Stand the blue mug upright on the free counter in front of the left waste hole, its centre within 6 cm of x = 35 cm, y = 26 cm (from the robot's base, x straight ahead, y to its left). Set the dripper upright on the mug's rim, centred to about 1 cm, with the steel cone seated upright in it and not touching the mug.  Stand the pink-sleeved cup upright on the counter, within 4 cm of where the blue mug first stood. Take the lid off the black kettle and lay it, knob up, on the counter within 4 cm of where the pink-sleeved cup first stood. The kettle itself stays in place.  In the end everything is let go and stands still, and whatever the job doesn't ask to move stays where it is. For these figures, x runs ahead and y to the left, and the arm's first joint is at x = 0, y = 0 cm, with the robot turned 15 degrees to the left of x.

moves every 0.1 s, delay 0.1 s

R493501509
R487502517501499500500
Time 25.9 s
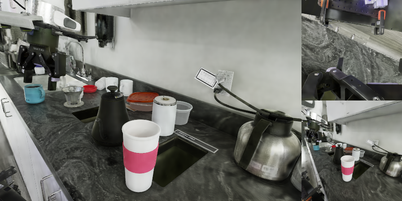C520 R421543372486598484407493535089e380446278

R478503528501498499500
R473503536501497499500
R471502541501497499500
R471502543501497499500
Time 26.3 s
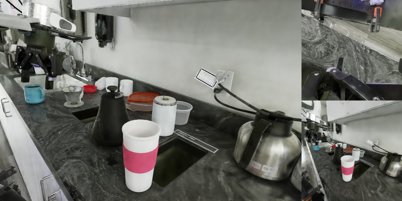C520 R414544379488598485405493531089e381445281

R472502543502497499500
R471502543502497499500
R471502543502497499492
R471502543502497500492
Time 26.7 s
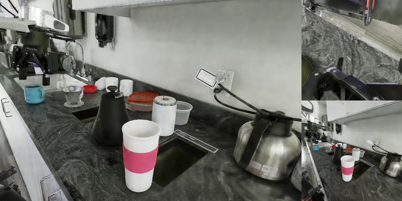C520 R406545389490599486404494528088e384443287

R470502543501497500487
R470503543501497500494
R470503543502497499489
R469503544502496499494
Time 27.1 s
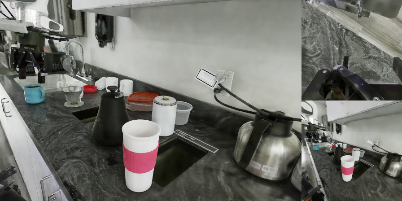C520 R397546401492599488403494522074e386441296

R469503543502496500489
R469503543502496500494
R469503544502496500488
R469504544502496500493
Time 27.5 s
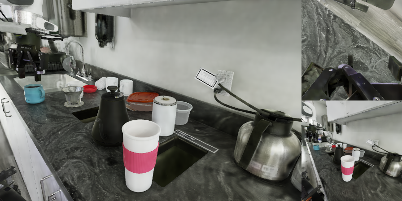C520 R389546410493599490402495517062e387440304

R470504544502496499488
R471504544502496499494
R472504544502496498491
R472504544502496498500
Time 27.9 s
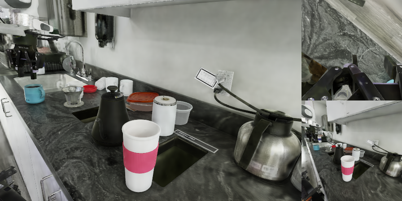C520 R379547422493599492401494511048e389440315

R472505544502496497500
R472505544502495497500
R472505544502495498500
R472505545502496498500
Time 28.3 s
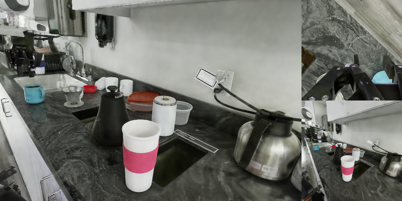C520 R371548432495600494400496506045e390441324

R472505545502496498500
R471506545502496498500
R471506545502496498500
R470506545502496498500
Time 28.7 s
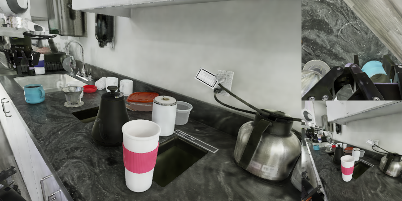C520 R362550444497600496400497500045e390444336

R471506545502497498500
R471506545502497498500
R472507544502497498500
R474507540501498499500
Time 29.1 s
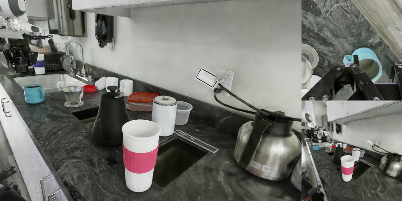C520 R353551455498600499400498496045e390448346

R480505532
R484505527499499498500
R487503523
R489502519499499497500
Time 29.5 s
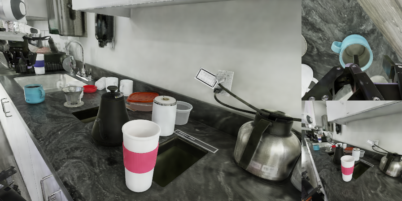C520 R347553462498600500400498494045e389453354

R490502516
R494502512
R496503509
R498505507
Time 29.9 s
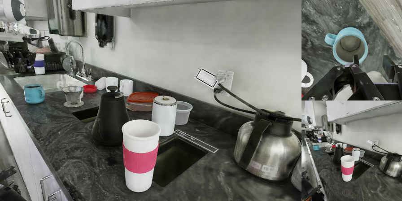C520 R343554467498600501400498492045e388456358

R499506506
R499507505
R500506505
R501504503
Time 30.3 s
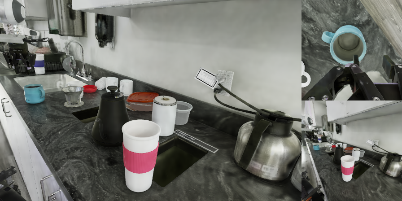C520 R342556468498600500400498492045e387457360

R502502503
R503500502
R503499501
R503499501
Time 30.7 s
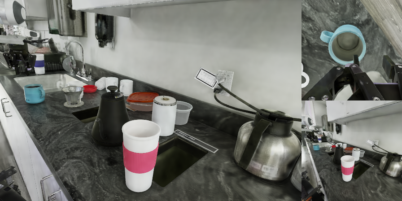C520 R342557469498600500400498492045e387458361

R503499501
R502500500
hold
hold
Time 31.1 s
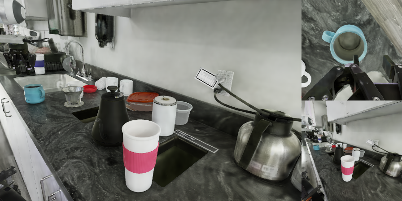C520 R342557469500600500400500493045e387458361

hold
hold
hold
hold
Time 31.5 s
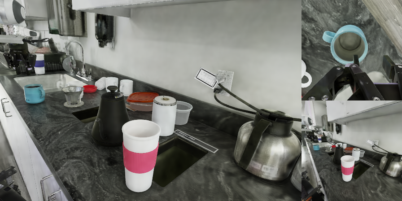C520 R343557469500600499400500493045e387459362

hold
R500509500
R500518500
R500529500
R500538501
R499540502
R499540502503499501500
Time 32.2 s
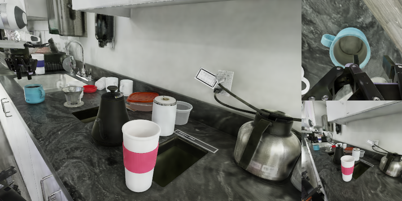C520 R343564468501600497400501493045e386461364

R498535501503499501500
R498530501503500501500
R498519500503500501479
R499510500503500501479
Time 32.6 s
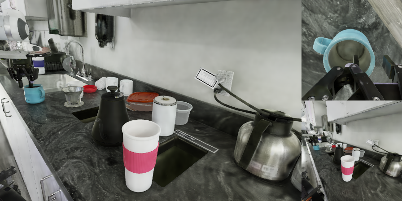C520 R343575469501600497400501493043e386464368

R499503500503500502482
R499500500504500502492
R499500500503500501500
R500500499503500501500
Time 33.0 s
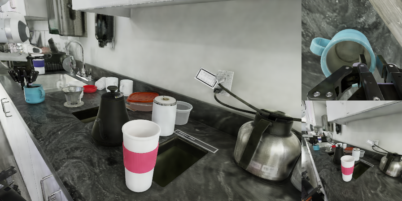C520 R343576469501600498400501492024e386465368

R501500498
R501499497
R502498497
R502496497
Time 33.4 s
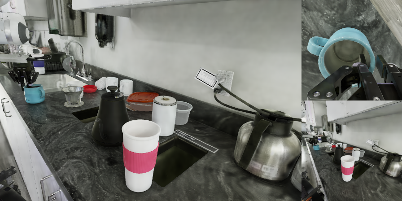C520 R342577469500600499400500492024e386465368

R501497498
R501498499500500500476
R500500500500500501476
R500501500500500501478
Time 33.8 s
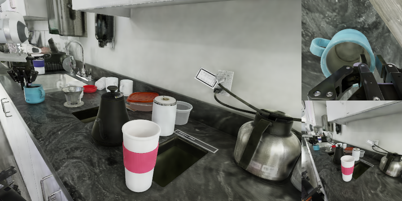C520 R343576469501600500400501492012e386464367

R500502501500500501488
R499502500500500501491
R499502500499500501491
R499502500499500501491
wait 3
R499502500
R499495500
R499489500
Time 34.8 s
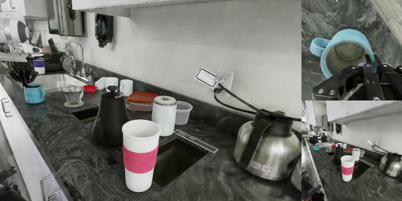C520 R343576469500600500400500493009e386463367

R498480500
R498470500
R499471500
R500474499
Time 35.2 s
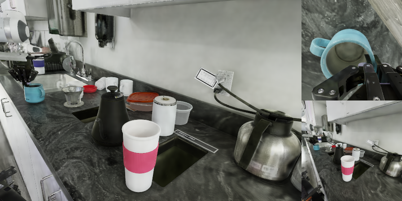C520 R343573469499600500400499494009e387463366

R501480499
R501485499
R501487499
R500487499
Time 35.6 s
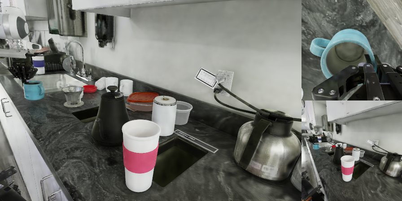C520 R343571469499600500400499494009e387462365

R500488500
R500491500
R500495500
hold
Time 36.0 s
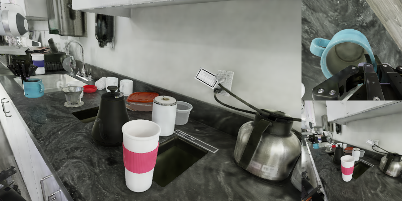C520 R343568469499600499400499492009e387461365

hold
R499502500
R499502500
R499502500
R499502500
R499502500
R499502500
R499502500
R500502500
R500502501
R501502501
R501502501
hold
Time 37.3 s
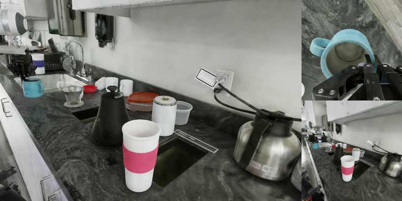C520 R343568469500600499400500492009e387461365

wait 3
R507499494
R515499486
R524498477
R532496469501500500491
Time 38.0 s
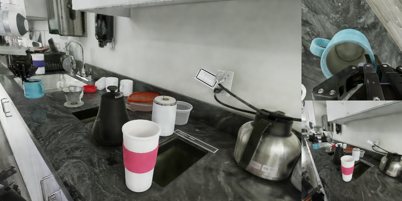C520 R344569468500600498400500493009e387461364

R537492464
R539490461503500500491
R539489459503500500492
R538490458503500500491
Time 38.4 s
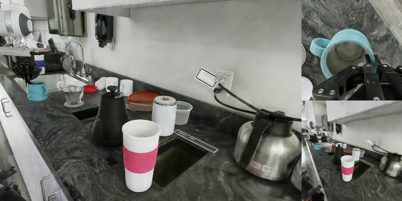C520 R354569461500600497400499494009e390456358

R538490458
R537490458503500499492
R537491459503500499491
R537491459503500499491
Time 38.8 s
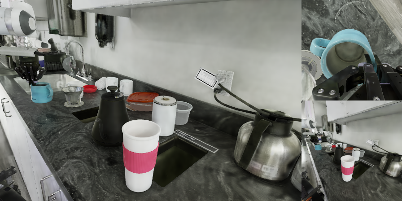C520 R364567451500600497400499495009e392449348

R536492459503500500491
R537493460503500500491
R537494461503500499491
R537496461504500499492
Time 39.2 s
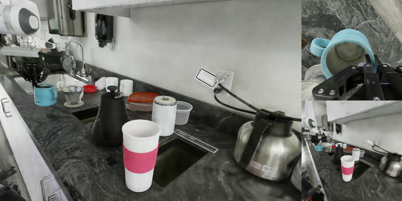C520 R376566440499600497400499497009e393444338

R536497461504500499491
R535498461504500499491
R535499462503500499491
R535500462503500499492
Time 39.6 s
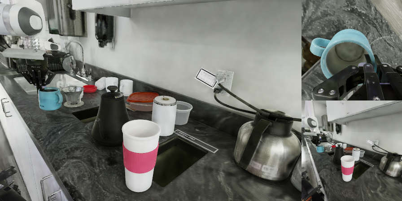C520 R386567430499600497400499498009e393442329

R535502464504499499491
R532503467504499499491
R525502473504499499491
R519505479503499498492
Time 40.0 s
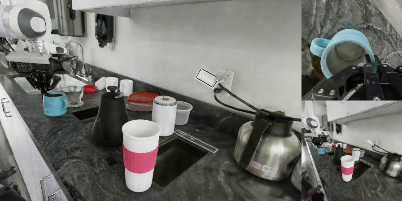C520 R396569421499600497400499499009e392440323

R514508484503499498491
R512510488503499499492
R511509490503499499492
R509508494503499499492
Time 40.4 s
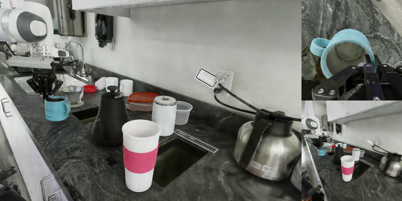C520 R399572417499600497400499499009e393440321

R506507497503499499491
R504508499503498499491
R503509500503498499491
R503511500503498499491
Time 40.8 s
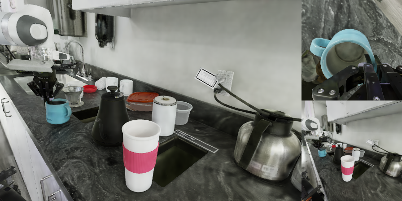C520 R400574417499600498400499499009e393440321

R503509500
R503507501
R504504501
R504504501
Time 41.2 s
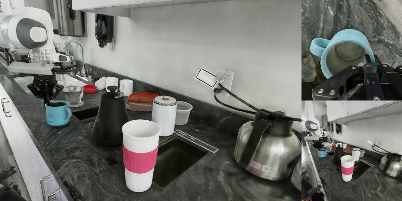C520 R399575416499600499400499499009e393440322

R504504501
R504504501501499499535
R503504500501499499535
R502504499500499499535
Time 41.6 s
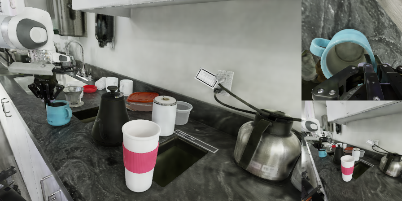C520 R400576417499600500400499499019e393440322

R501502499500499499526
R500501499500499499516
R500499500500500499507
hold
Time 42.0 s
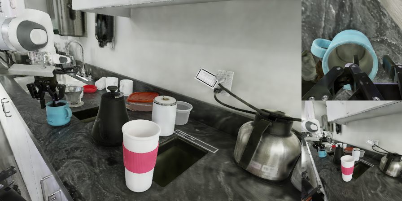C520 R400576417500600500400500498044e393440323

hold
hold
hold
hold
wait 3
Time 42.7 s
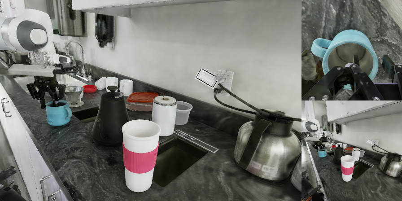C520 R400576417500600500400500498044e393440323

hold
hold
hold
R500480500
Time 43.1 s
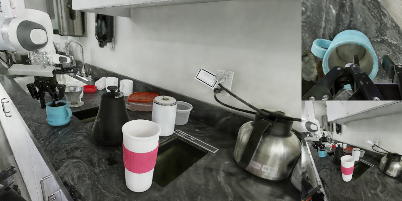C520 R400576417500600500400500498044e393440322

R500462500
R496455509500499498500
R492455518499499496500
R488464526499498494500
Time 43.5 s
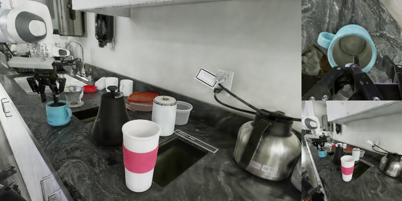C520 R401566420502600502400502498044e391440318

R486475532498498493500
R485486537497498493500
R485494542497498492500
R485500546496498492500
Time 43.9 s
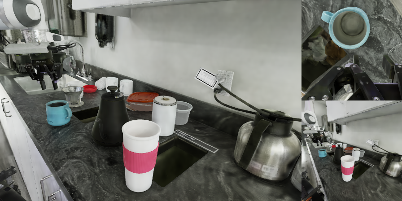C520 R397558429512599505401512496044e390440320

R484503548496498491500
R484505549496498491500
R483505549496498491500
R484506549496498491500
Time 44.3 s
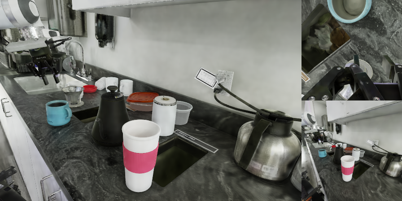C520 R393557442523597506403523493044e392442331

R484506549496499491500
R485507548496499491500
R486508545496499492500
R489509536496499494500
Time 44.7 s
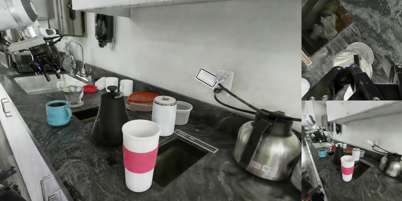C520 R388556455532594507406533491044e393446342

R491510531496500495500
R494510526496500496500
R495509523496500496500
R496509519496500497500
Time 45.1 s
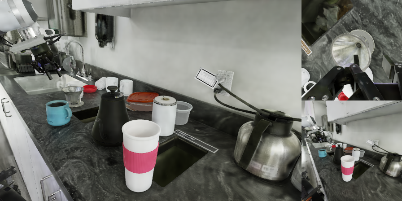C520 R386556463536593508408537490044e393450350

R496509515496501497500
R498512511496501497500
R500514509496500498500
R501516507496500498500
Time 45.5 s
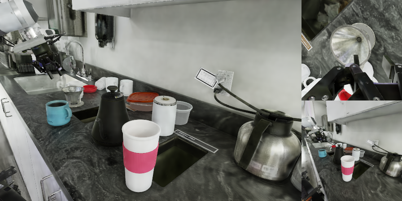C520 R385557467538592508408538490044e393453354

R502517507496500498500
R502515505496500498500
R501513504496501498500
R500511502496501499500
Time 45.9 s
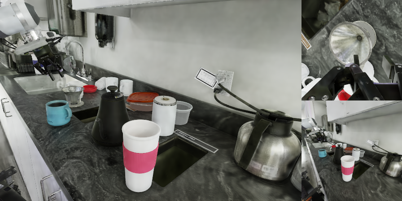C520 R386559468538592508408539490044e393454356

R500509501496501499500
R500508500496500499500
R500508499496500499500
R499508500497500499500
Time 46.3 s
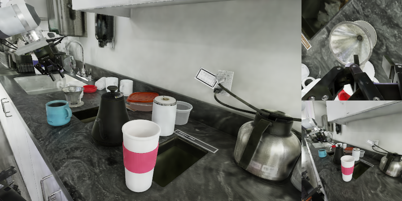C520 R386560469539592506409540490044e393455357

R499506500
R499503500
hold
hold
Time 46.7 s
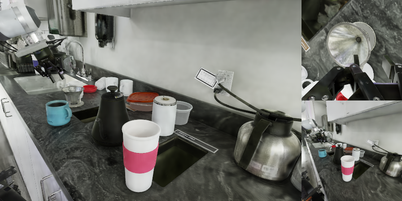C520 R386562469540592505409540490044e392456359

hold
hold
hold
hold
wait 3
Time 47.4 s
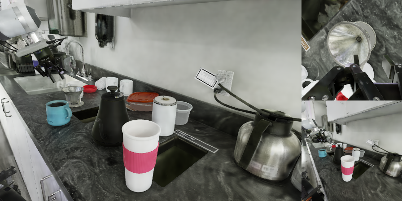C520 R386561469540592505409540489044e392456359

hold
R503507499
R506516499
R510527499
R512536501
R513540504
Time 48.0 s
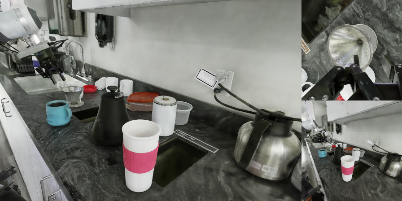C520 R388565468540592502409540489044e392457360

R513541506
R511536507503499500500
R509532507503499500500
R505522507504499500480
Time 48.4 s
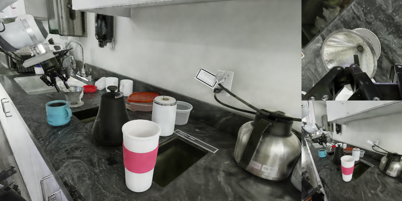C520 R392575468540592501409540488044e393460363

R502514506504500500480
R501509506504500501483
R500506506504500501492
R500506506504500501500
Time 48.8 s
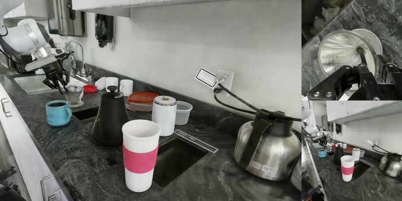C520 R393577468540592501409540487024e394461364

R500506505504500500500
R500506503504501500500
R499506501
R499504500
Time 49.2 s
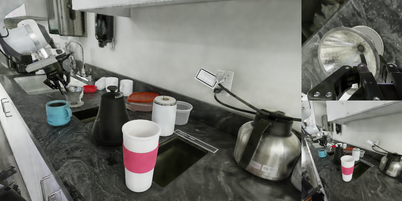C520 R393578469540592504409540489024e394461364

hold
hold
R499499500500500500476
R500499500500500500476
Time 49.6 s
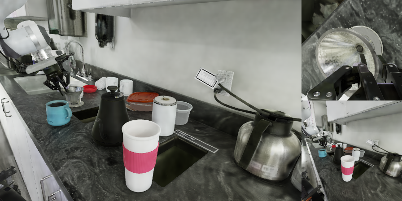C520 R393579469540592505409540490022e394461365

R500499500500500500479
R500499500499500500489
R500499500499500500491
R500499500499500500491
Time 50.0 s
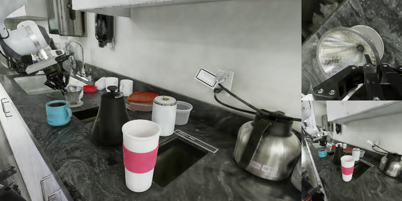C520 R393579469540592505409540490009e394461365

R500499500499500500491
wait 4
R500493500
R500486500
R500477500
R501469499
R501472497
R502479496
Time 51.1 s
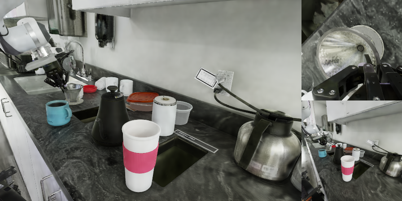C520 R392574471539592505409540490009e394460364

R502487495
R502493495
R501494495
R501494495
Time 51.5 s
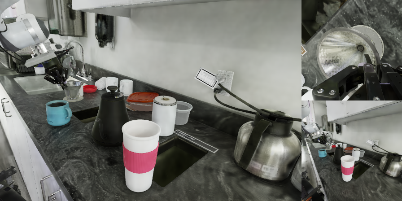C520 R392572470539592505409540490009e394459363

R501494496
R501495497
R501496498
R500499498
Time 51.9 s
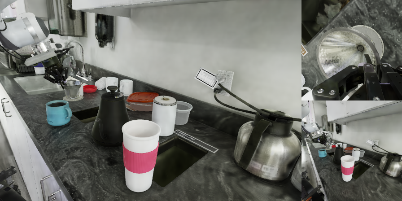C520 R393570470540592504409540489009e394459362

hold
R500502498
R500502498
R500502498
hold
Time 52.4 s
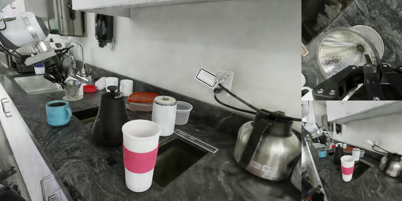C520 R393570470540592504409540489009e394459362

hold
hold
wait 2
R501493492
R502487483
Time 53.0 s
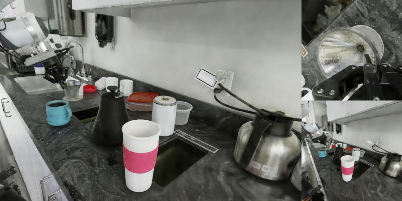C520 R393571469540592504409540489009e394457361

R503479473
R505473465501501500491
R505470461501502500491
R505469459
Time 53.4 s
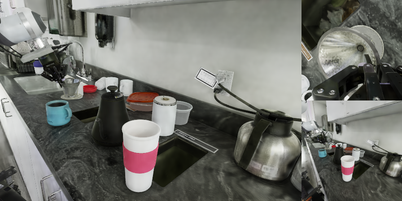C520 R394564461540592503409540491009e394453354

R506470457501501500491
R506472457501501500491
R506473456500501500491
R506474456500501501491
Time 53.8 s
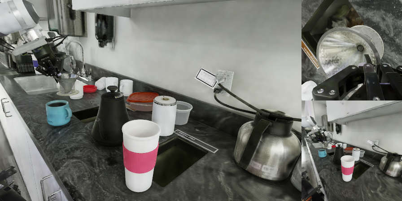C520 R395557451540592503409540493009e393447343

R506476455500501500491
R507477455501501500491
R507480454501501500491
R506482453501501500491
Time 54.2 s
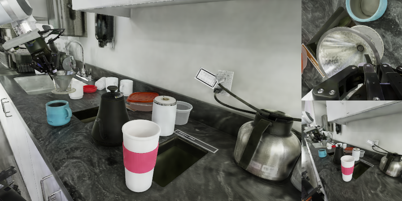C520 R397551438540592502408540495009e391442329

R507488453501501500491
R507493456
R506496467
R505501476501500500491
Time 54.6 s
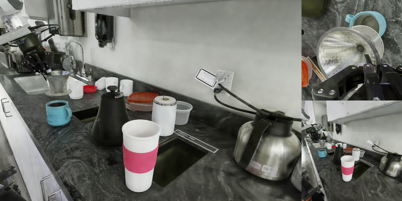C520 R399549424540592500408540497009e389440316

R503504484
R502507489
R501507493503499501491
R500507499503499501491
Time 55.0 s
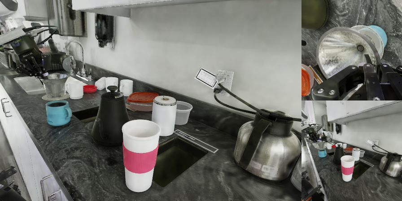C520 R401551416541591498409541497009e388439310

R499506504503499501491
R499506508504499501491
R499506510504500501491
R499507511504500501491
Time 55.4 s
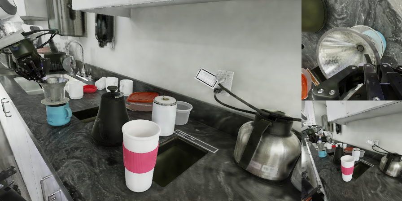C520 R401554414540592498409540496009e387439308

R499505512504500501491
R499503512503500500491
R499501513503500500491
R499500513503500500491
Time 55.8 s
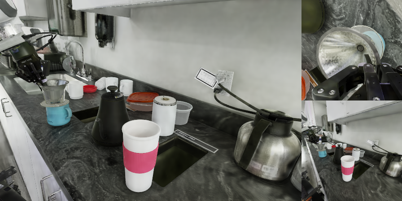C520 R401555413540592498408540496009e387439308

R499500514503500500491
R499500514503500500491
R500500512
R501500510
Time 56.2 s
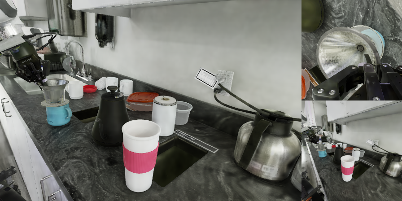C520 R400555415539592500408539497009e387439309

R501499508
R500499506
R500499504
hold
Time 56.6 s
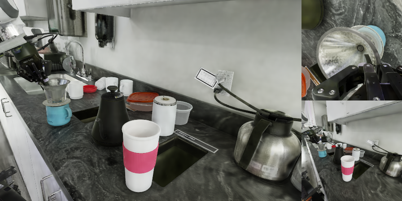C520 R400555417540592501408540497009e388439310

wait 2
R500499498
R500499498
R500499498
R500499498
R500499498
R500499498
R500499498
R500502498
R500505498
R500505498
R500505498
R500505498
R500505498
R500504498500500500529
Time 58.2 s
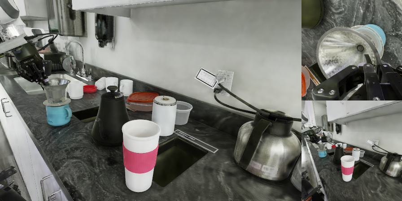C520 R400556417540592501408540497009e388439311

R500503499500500500529
R500501500501500500529
R500501500501500500519
R500501500501500501510
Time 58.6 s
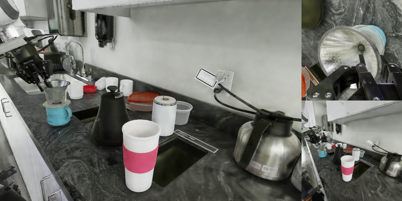C520 R401556417540592501409540497032e388439311

hold
hold
hold
hold
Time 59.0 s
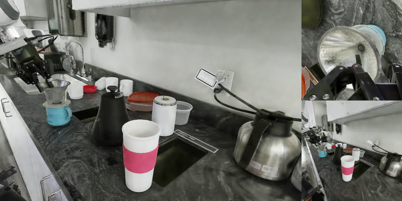C520 R401557417540592501408540497039e388439311

hold
hold
hold
hold
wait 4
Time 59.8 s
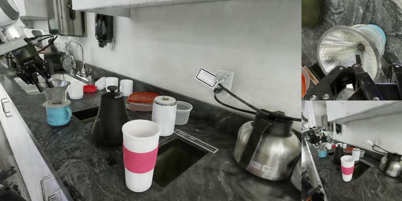C520 R401557417540592501408540498039e388439311

hold
hold
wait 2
R491483500
R484465500
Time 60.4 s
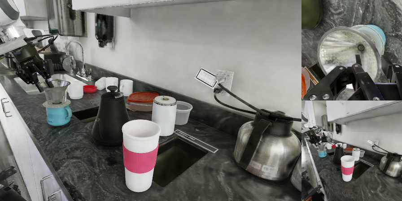C520 R400556417539592501408539498039e388439309

R490455492499501500500
R499450482499502500500
R513458473499504500500
R523466467499505501500
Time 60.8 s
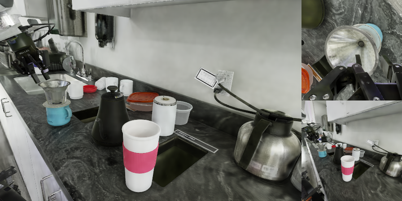C520 R399545415537593503407537501039e387440302

R530476463498505502500
R532483460498506503500
R534489461498506503500
R536492462499506503500
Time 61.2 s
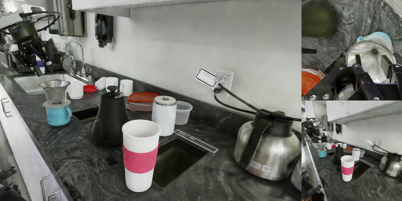C520 R409538406534594501406534506039e386442290

R537494463499507503500
R538496463499507503500
R538497464499507503500
R537497464499507504500
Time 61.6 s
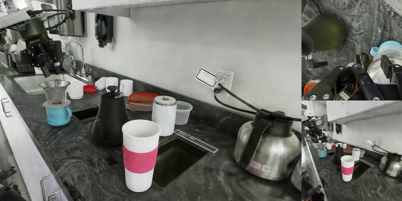C520 R421538397530595500406530514039e386444282

R537497465499508504500
R538496465499508504500
R538496465498508504504
R538496465498508504500
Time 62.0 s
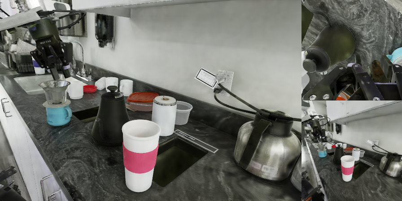C520 R432537389525597499406525522039e384446276

R538496465498508504505
R539496465498508503500
R540496465498508503500
R540496465498508503500
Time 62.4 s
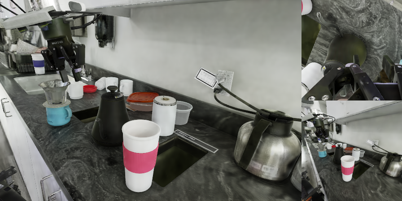C520 R442537382520598499406519529044e383448274

R541497464497508503500
R541496464497507503500
R542495464497507503500
R543494465497507503500
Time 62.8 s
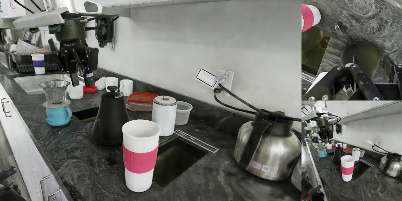C520 R453538373515599500408514537044e382449273

R545493466496507502500
R546493467496507502500
R546494467495507503500
R547495467495507503500
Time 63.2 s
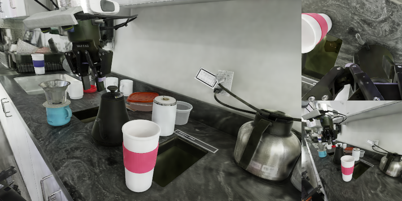C520 R464537364511599502411509544044e381449273

R548497467494507503500
R546497468494506503500
R538497474493504502500
R534498478493503502500
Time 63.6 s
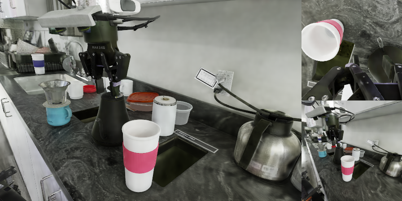C520 R476537356507600503414505550044e383447275

R530498480493503502500
R527499481494503501500
R525499482494502501500
R522498485494502501500
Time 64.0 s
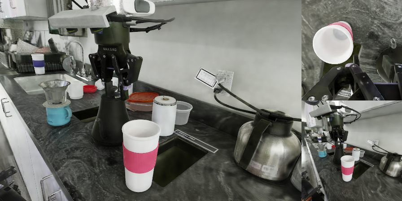C520 R481538352506600502415504552044e385446278

R519500487494501501500
R517502489494501500500
R516504490494501500500
R517505490495501500500
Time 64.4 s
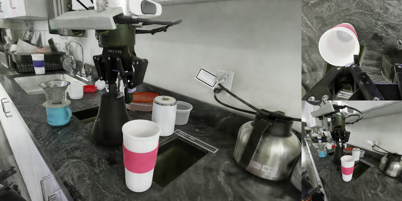C520 R483539351505600501415504553044e387445279

R517504491495501500500
R517502492495501499500
R516500494495501499500
R515499495496500499500
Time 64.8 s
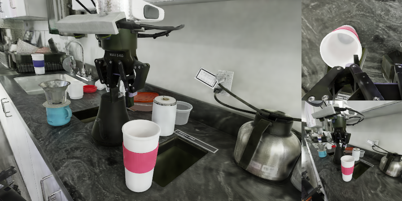C520 R484540350504600500415503553044e388445280

R514498495496500499500
R514498495496500499500
R512499495496500499500
R508500496497500499500
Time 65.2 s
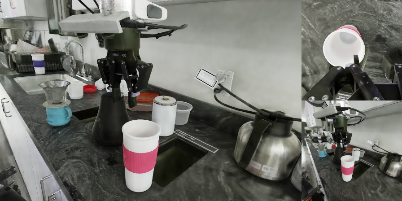C520 R486540349504600499415504553044e388444281

R504500497
R501500498
hold
R498499499
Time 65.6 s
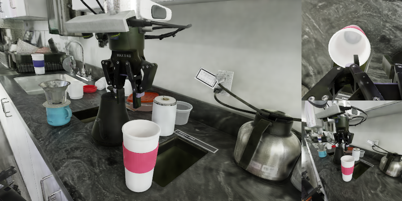C520 R488540348505600497415506553044e390443283

R497499499
R497499500
R497499500
R497499500
R497499500
R497499500
R497499500
R497500500
R497501500
R497501500
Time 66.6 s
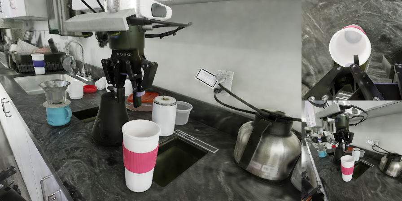C520 R488539348506600497415506553044e389443283

R497502499
R498501500
hold
hold
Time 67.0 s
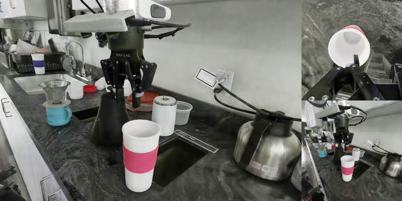C520 R487540348505600497415506553044e389444283

hold
R499508501
R499516501
R500527502
R503534503
R507538503
R509538503
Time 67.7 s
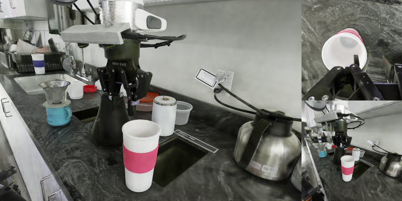C520 R485546348504600497415505552044e390443283

R510534502
R511530502
R511521502500501498480
R511514502500501498480
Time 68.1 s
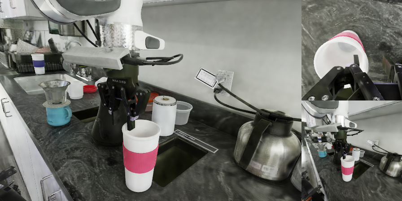C520 R485555348503600496415505552042e393442287

R510508503500501498483
R510505503501501498493
R510504503
R510504503
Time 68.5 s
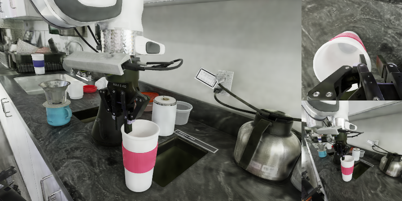C520 R486556348504600496415505552025e394442288

R508504502
R505503502
R503502502
R502500502
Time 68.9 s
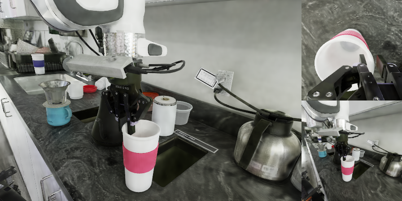C520 R487557348505600497415506553025e395442289

R501499501
R501498501500500500476
R501498501500501500476
R501498500500501500478
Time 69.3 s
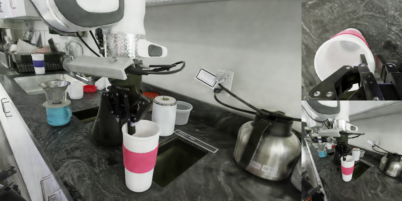C520 R488558349505600497415506553013e395441290

R500498500500501500488
R499499500500501500493
R499499500500500500493
R499499500500500500493
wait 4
R499492500
R499485500
R499475500
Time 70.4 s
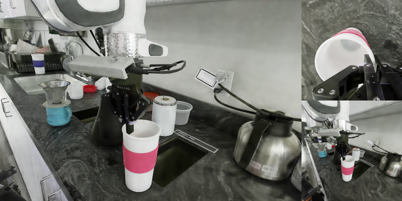C520 R488557349505600497415506553008e395442289

R498466500
R498470500
R497478500
R496487499
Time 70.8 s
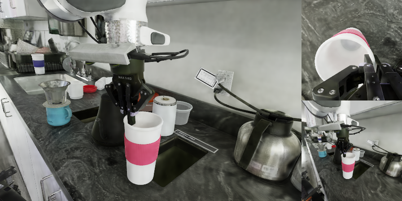C520 R489551349506600497415507553008e393442287

R495493499
R496494499
R497495499
R498495499
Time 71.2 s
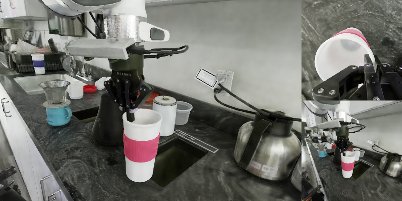C520 R488549349505600497415506553008e392442286

R499497499
hold
hold
hold
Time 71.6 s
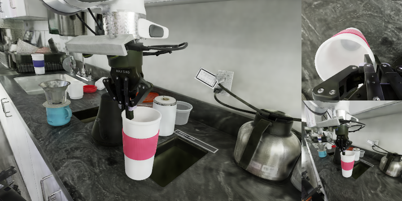C520 R488548349505600497415506553008e392443285

hold
hold
hold
hold
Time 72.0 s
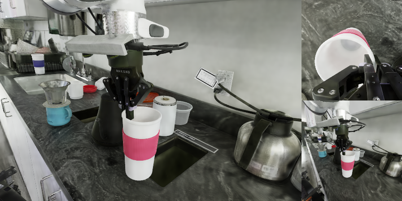C520 R488548348505600497415506553008e391443285

hold
R494483510
R488465519500499500493
R482446528500498500493
R479435532501497499493
R474435534501497500493
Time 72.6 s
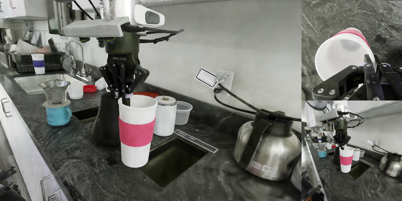C520 R484540353505600496415506552008e389443285

R471439535501497500493
R467446536501496500493
R465451538501496500493
R466460536500497500493
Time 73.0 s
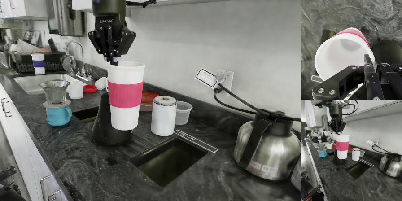C520 R473520365506600497412506548008e386444281

R467467533500497500493
R471473530
R471478529500497501493
R469480529
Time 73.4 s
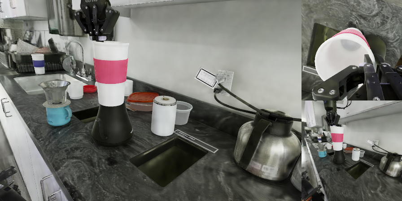C520 R462510374506600497411507545008e385445281

R469482529500497500493
R468483530
R467485531500497500493
R467486530
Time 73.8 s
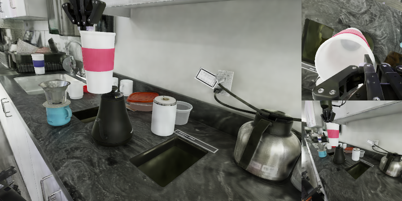C520 R452506382506600497409507542008e385444281

R467488531500497501493
R467490532
R468491532500498501493
R468493533499498501493
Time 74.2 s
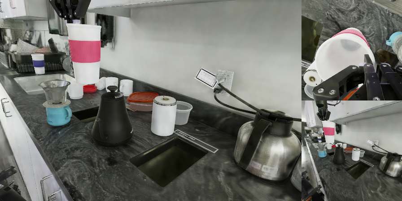C520 R441502388506600498408506539008e385444282

R467494534499497500493
R468495534499497500493
R467497535
R466498535499497501493
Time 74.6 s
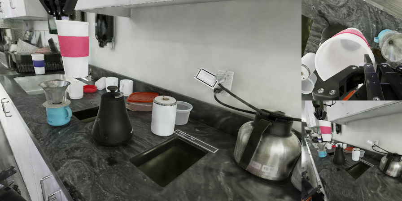C520 R428501397507600499407507536008e385443285

R467499534499497501493
R467500535499497501493
R467501536
R467501536499498501493
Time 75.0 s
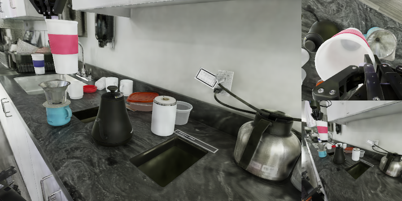C520 R417500405507600498406507532008e386442290

R467503537499498501493
R467504538500497501493
R468505538
R467507539500498501493
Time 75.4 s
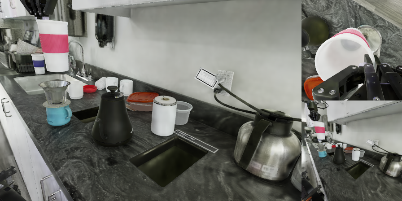C520 R405501413507600497405507529008e387441295

R467508541501498501493
R467510542501497501493
R467512544502497501493
R467513544502497501493
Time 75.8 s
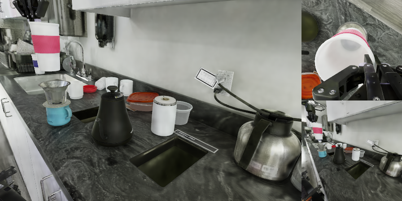C520 R395503419507600497404507526008e388440301

R468514544
R468515544502498501493
R468517544502498501493
R469518543502498501493
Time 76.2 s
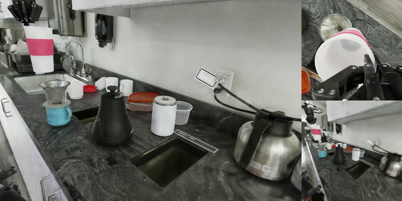C520 R383507428506600497403507522008e388439311

R470520544502498500493
R471522544501498500493
R472523544502498499493
R473525544502498499493
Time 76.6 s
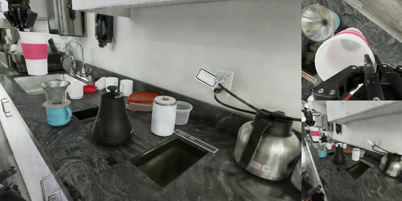C520 R374512435505600497402505520008e389440319

R474527544502497499493
R475528543502497499493
R475530543502498499493
R475532543502498499493
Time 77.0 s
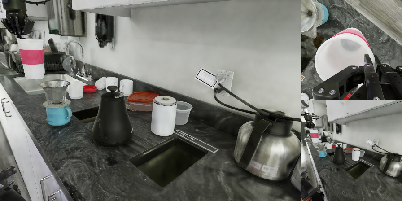C520 R365519444505600497402505517008e389442329

R475532542502498499493
R476534542502498499493
R476535542502498499493
R477535541502498499493
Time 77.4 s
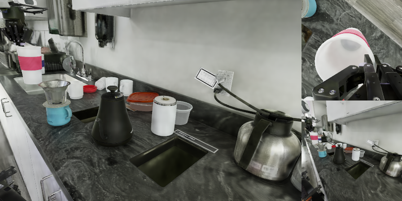C520 R357527451505600497401505514008e389445339

R477538541502498499493
R477539541502498499493
R478540539502498499493
R479541538502499499493
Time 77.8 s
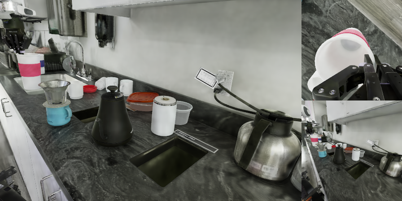C520 R349538460505600497401505511008e387451351

R482540535502499498493
R485538532503499498493
R488533528503499498493
R492525523503499499493
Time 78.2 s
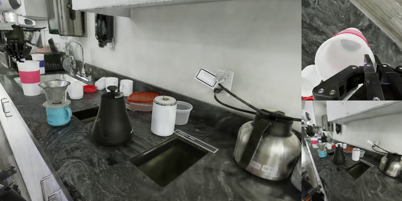C520 R343547466505600497401505510008e386456359

R496522518503500499493
R500520515503500498493
R501520513503500498493
R501520511503500498493
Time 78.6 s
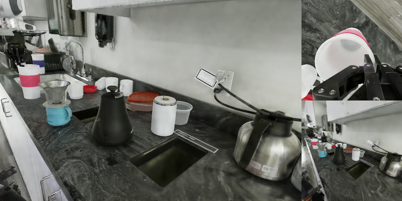C520 R342551468504600497401504510008e386459362

R501520511503500498493
R502520510503500498493
R502520509503500497493
R503519508503500497493
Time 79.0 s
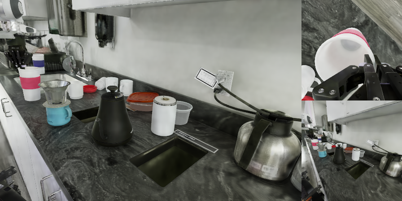C520 R341554469504600497401504510008e386460363

R503516507502500497493
R503514507502500498493
R503511507503500498493
R503510507503500498493
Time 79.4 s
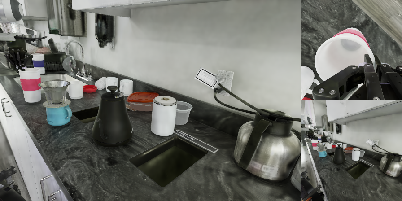C520 R341555469504600497401504510008e385461364

R503510507503500498537
R503510507503500497537
R502510505502500498535
R501510502501500498526
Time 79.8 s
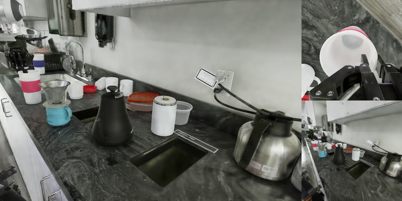C520 R342556471505600499401505510028e385461364

R501509500500500499517
R501506499500500500507
R501503499
hold
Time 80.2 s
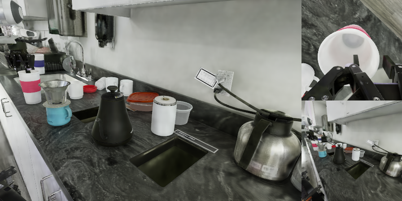C520 R342558471506600499401506510045e384461364

hold
R500498499
R500498499
R500498499
R500498499
R500498499
R500498499
R500499499
R500499499
R500499499
R500499498
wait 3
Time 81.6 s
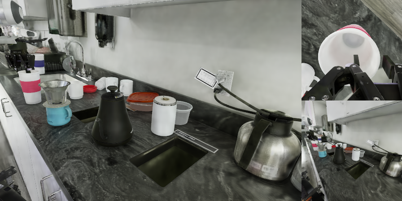C520 R342558471506600500401506510044e384461364

hold
hold
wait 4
R498481501
R497462501
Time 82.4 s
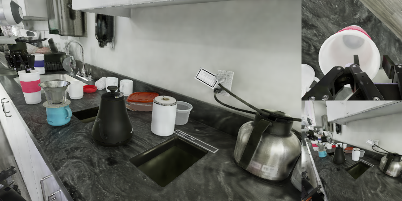C520 R342558470506600500401506510044e385460363

R507455495500501500500
R518454487499502499500
R530464480498502499500
R536474474498503499500
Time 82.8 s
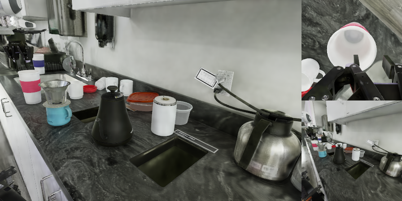C520 R344545470505600502401504513044e386456358

R540482469498503498500
R541485467498503498500
R540487467499503498500
R540488467500503499500
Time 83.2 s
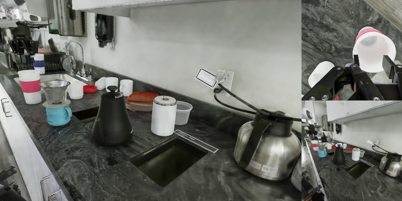C520 R356540463506600501402505518044e389450350

R541491469501503499500
R541493470502503500500
R541495471502503500508
R540495472502503500508
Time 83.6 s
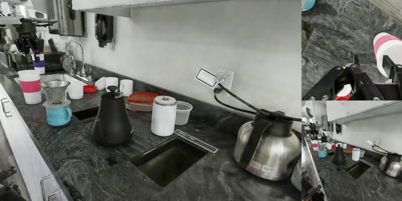C520 R369538455506600501403506524045e391445339

R539495472503503500511
R538494473503504500500
R538493473503504500508
R538493473503504500505
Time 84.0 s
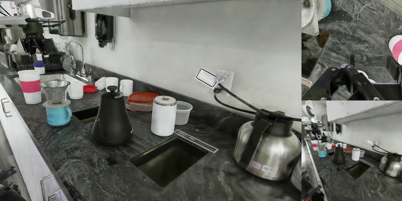C520 R379538448507600502404506529057e391442331

R538492474503504500508
R537492475503504500505
R537492475503503500508
R537492476503503500505
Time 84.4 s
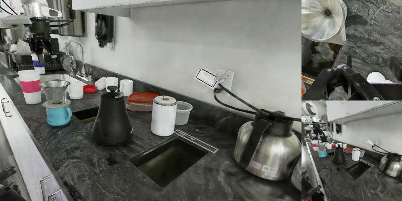C520 R393537439507600504407505537066e391440320

R537492476504503500508
R536491477504504500500
R536491477504504499508
R536490477503504499500
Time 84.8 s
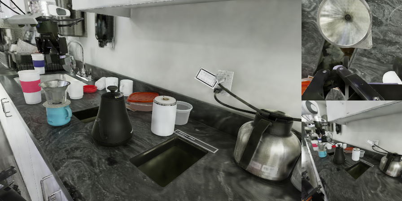C520 R406536431508600506410505543075e391439312

R536490478503503500505
R537490478503503500500
R537491479503503500500
R537491479503504500500
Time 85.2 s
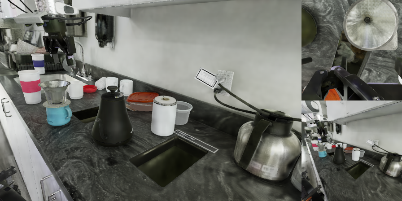C520 R418534424508599507413504549080e390439305

R537491479504503499500
R537490480504503499500
R538490479503503499500
R539490479503503499500
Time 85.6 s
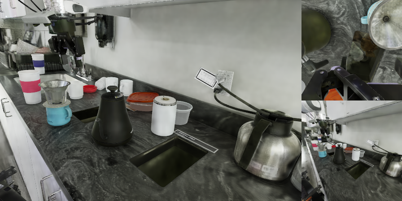C520 R428534417508599508416502554080e389440300

R540490480503503499500
R541490480502502498500
R541490480502502498500
R542490480502502497500
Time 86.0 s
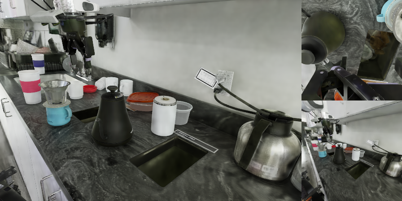C520 R439533410508599510420500560080e388440295

R543490480502502497500
R544490479501502497500
R543491479501501497500
R540491481501501497500
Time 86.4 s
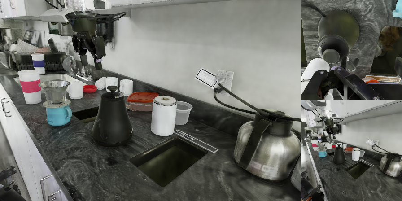C520 R452531402509599512423499564080e388441293

R533492487501500497500
R528493490500499497500
R525493492500498497500
R523494493500498497500
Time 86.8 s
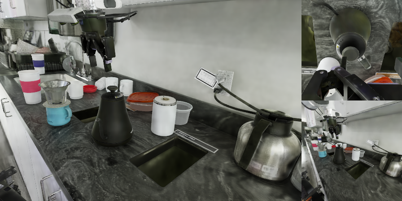C520 R460531397509599513425498566080e388441292

R522494494500498497500
R520494496499498497500
R517496498499498497500
R516498499499498497500
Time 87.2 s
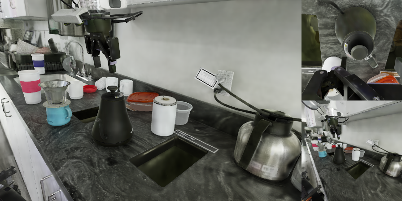C520 R463531395509599514426498567080e388441291

R516500500499498497500
R516502500499498497500
R515502501499497497500
R514500502498497497500
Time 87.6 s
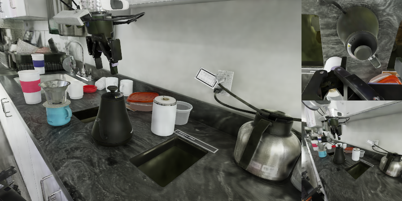C520 R465532394509599514426497568080e388441291

R513498503498497497500
R512497504498497497500
R512496505498497498500
R512496505498498498500
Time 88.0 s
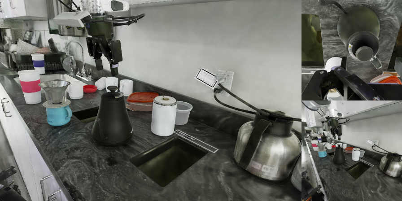C520 R465533394510599514426498567080e388441291

R511496505
R509496505
R506497504
R503498503
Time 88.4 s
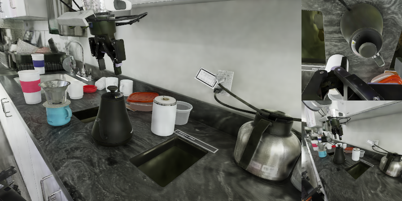C520 R468532395512598513425500566080e389441293

hold
R498499500
R497499499
R496500498
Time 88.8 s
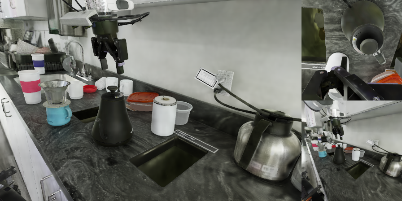C520 R469532395512598513425500566080e390440294

R496500498
R496500498
R497500498
R497500497
R497499497
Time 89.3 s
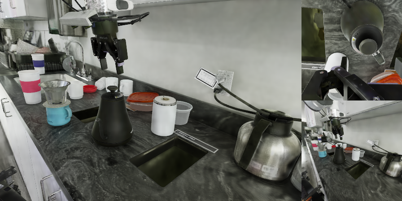C520 R468532396511599513425500566080e390441294

R498499498
R498499499
R498499499
hold
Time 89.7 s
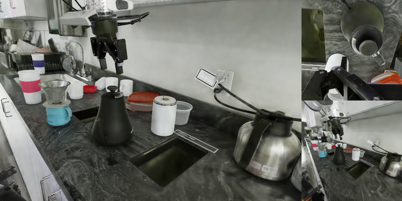C520 R468532395511599512425500566080e390441294

hold
hold
hold
hold
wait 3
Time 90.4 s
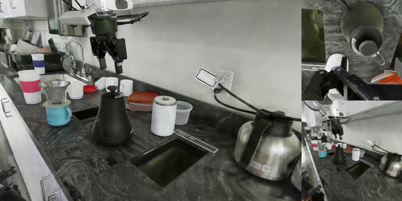C520 R468532395511599512425500566080e390441294

hold
R500509501
R499519502
R501529504
R504536507
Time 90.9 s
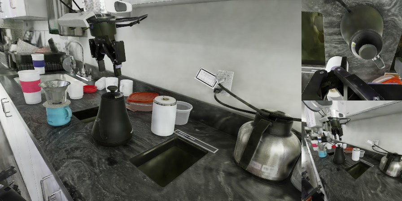C520 R466535394510599511425500566080e390441294

R507536509
R510535510
R510524510501500498471
R509515509502500498471
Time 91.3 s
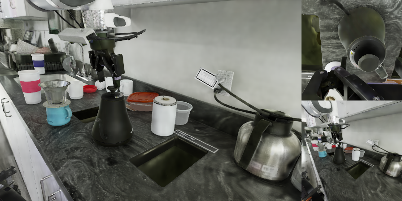C520 R466544394510599512425500566079e391440296

R508507508502500498473
R507503506502500499483
R507503506501500499493
R507503506
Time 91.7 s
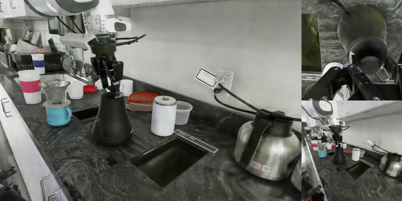C520 R467546395510599512425500566050e392440298

R506503505
R505503504
R503502503
R502500502
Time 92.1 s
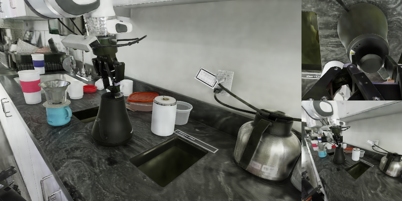C520 R468547396511599513425500566050e393440299

R502498501
R502497501
R501497500500500500460
R500499500500500500460
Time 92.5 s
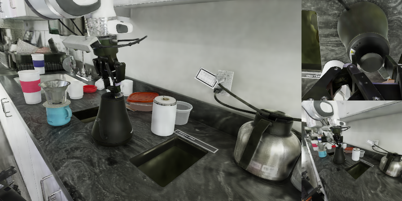C520 R468547397511598513425500566049e393440300

R500500499500500500460
R499500499500500500462
R499500499500500500462
R499500499500500500463
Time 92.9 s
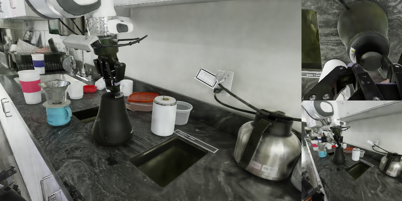C520 R469546397512598513425500566038e393440300

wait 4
R499496499
R499492499
R499486499
R499479499
R498474498
R497472497
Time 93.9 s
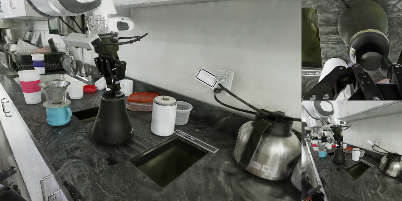C520 R469544397512598514425500566038e393440299

R497477497
R496484497
R495491498
R495494498
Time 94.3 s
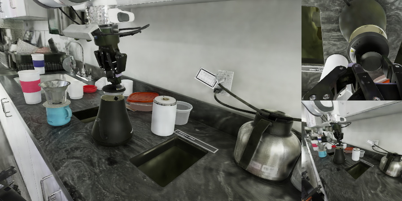C520 R470539397512598514425500566038e392440297

R495495498
R497495498
R498495499
R499497499
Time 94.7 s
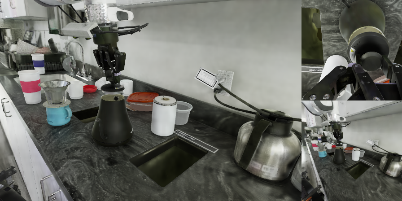C520 R469538397512598513425500566038e391440297

hold
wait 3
R505500490
R509499480
R514495468500502500490
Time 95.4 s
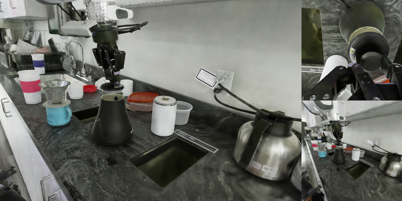C520 R469538396511598513425500566038e391440296

R518492459
R518493454500502499490
R517496452500502499490
R515504452500502499490
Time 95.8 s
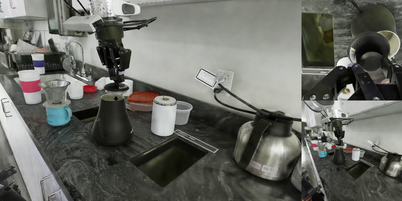C520 R475535384511599512428500569038e389441292

R515510453501502499490
R514518455501502499490
R514523458501502499490
R514527462501502498490
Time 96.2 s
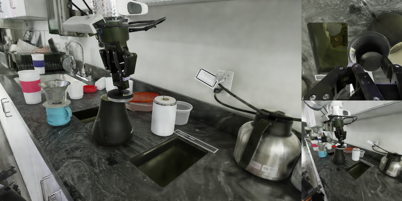C520 R480537373511599511430500571038e386442288

R515530466502502498490
R515533468502502497490
R516535469502502497490
R516538470502502497490
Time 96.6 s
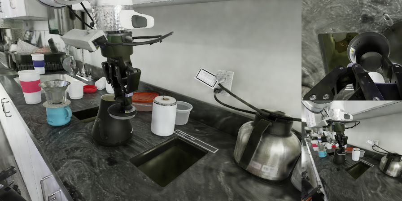C520 R483545362510599510433499574038e386442287

R517539472501503497490
R517541473501503497490
R518542473500503497490
R517543473500502497490
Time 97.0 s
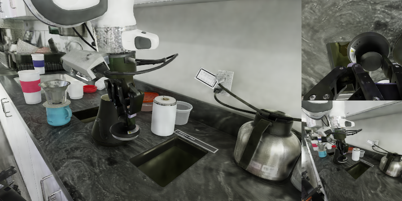C520 R487556352511599511436498577038e388442289

R517543473500502497490
R517544474500502497490
R516541476500501497490
R513533481500501497490
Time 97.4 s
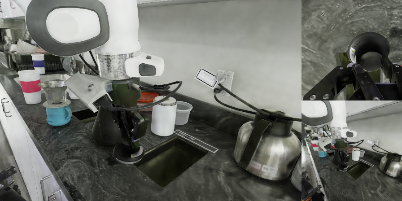C520 R491567345511599510438499579038e394441293

R511530487501501497490
R508526492501501497490
R507525494502500497490
R506522496
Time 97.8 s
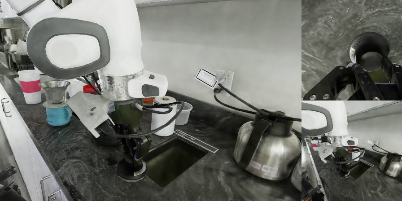C520 R492574341512599509439500580038e399440298

R505516498
R504514499
R504513500
R504513500
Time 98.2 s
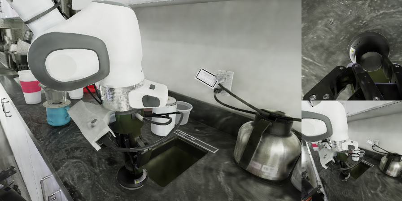C520 R493578340512599509439500579038e402440300

R503514500
R503515499
R503513499
R504510499
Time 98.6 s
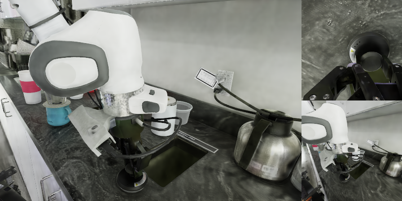C520 R493581341511599510439499579038e405440303

R504507499
R504505499
R504503498
R504503498501500497529
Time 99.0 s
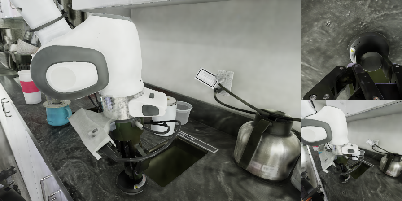C520 R493582341512599510439499579038e406440304

R503503498500500498529
R501502499500500499529
R500502500500500499521
R500501500500500500512
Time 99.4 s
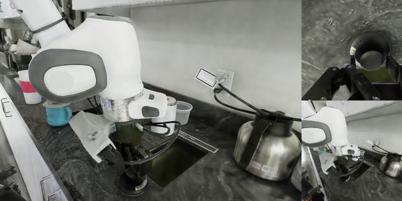C520 R494582340514598510439500579063e407440304

hold
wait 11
R498486499
R496473497
R495456496
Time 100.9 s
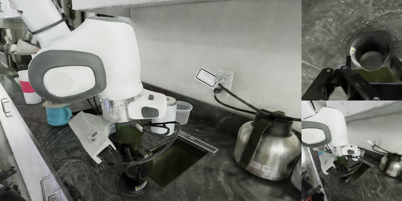C520 R494582340513599510438501579067e404440302

R494443496
R493435495
R492432494
R493450494
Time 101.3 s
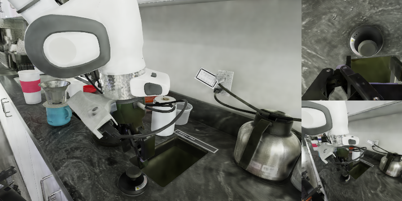C520 R493567340512599511437499578067e395441294

R494468494500503499500
R495485494498503499500
R496495494497503499500
R496498494497502500500
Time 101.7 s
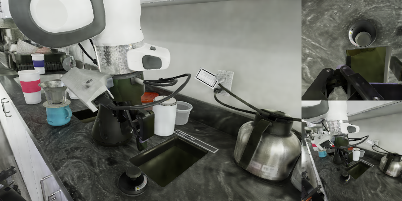C520 R493559340513598513438498578067e388442288

R496499494497502500500
R497499495
R498498496
R498498498
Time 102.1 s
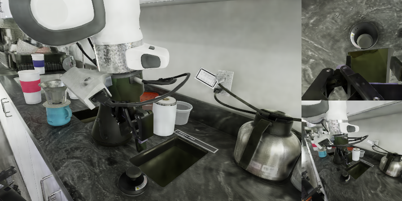C520 R492559339513599510439500579067e387442288

R498498500
R498499501
hold
hold
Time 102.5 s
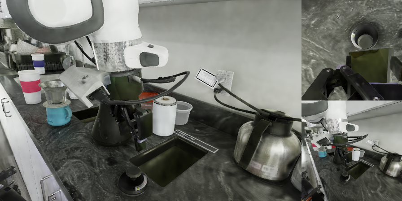C520 R492559339513599510439500579067e387442288

hold
hold
hold
hold
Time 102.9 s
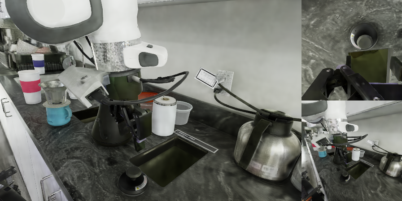C520 R491559339513599510439500579067e386442288

hold
hold
hold
hold
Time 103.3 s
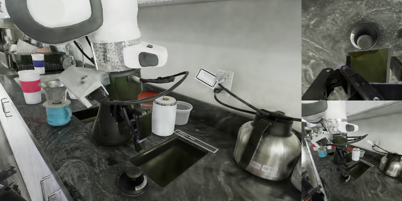C520 R491559339513599510439500579067e386442288

hold
hold
hold
hold
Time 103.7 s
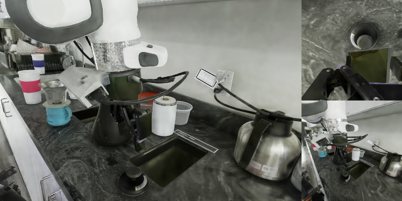C520 R491559339513599510439500579067e386442288

done
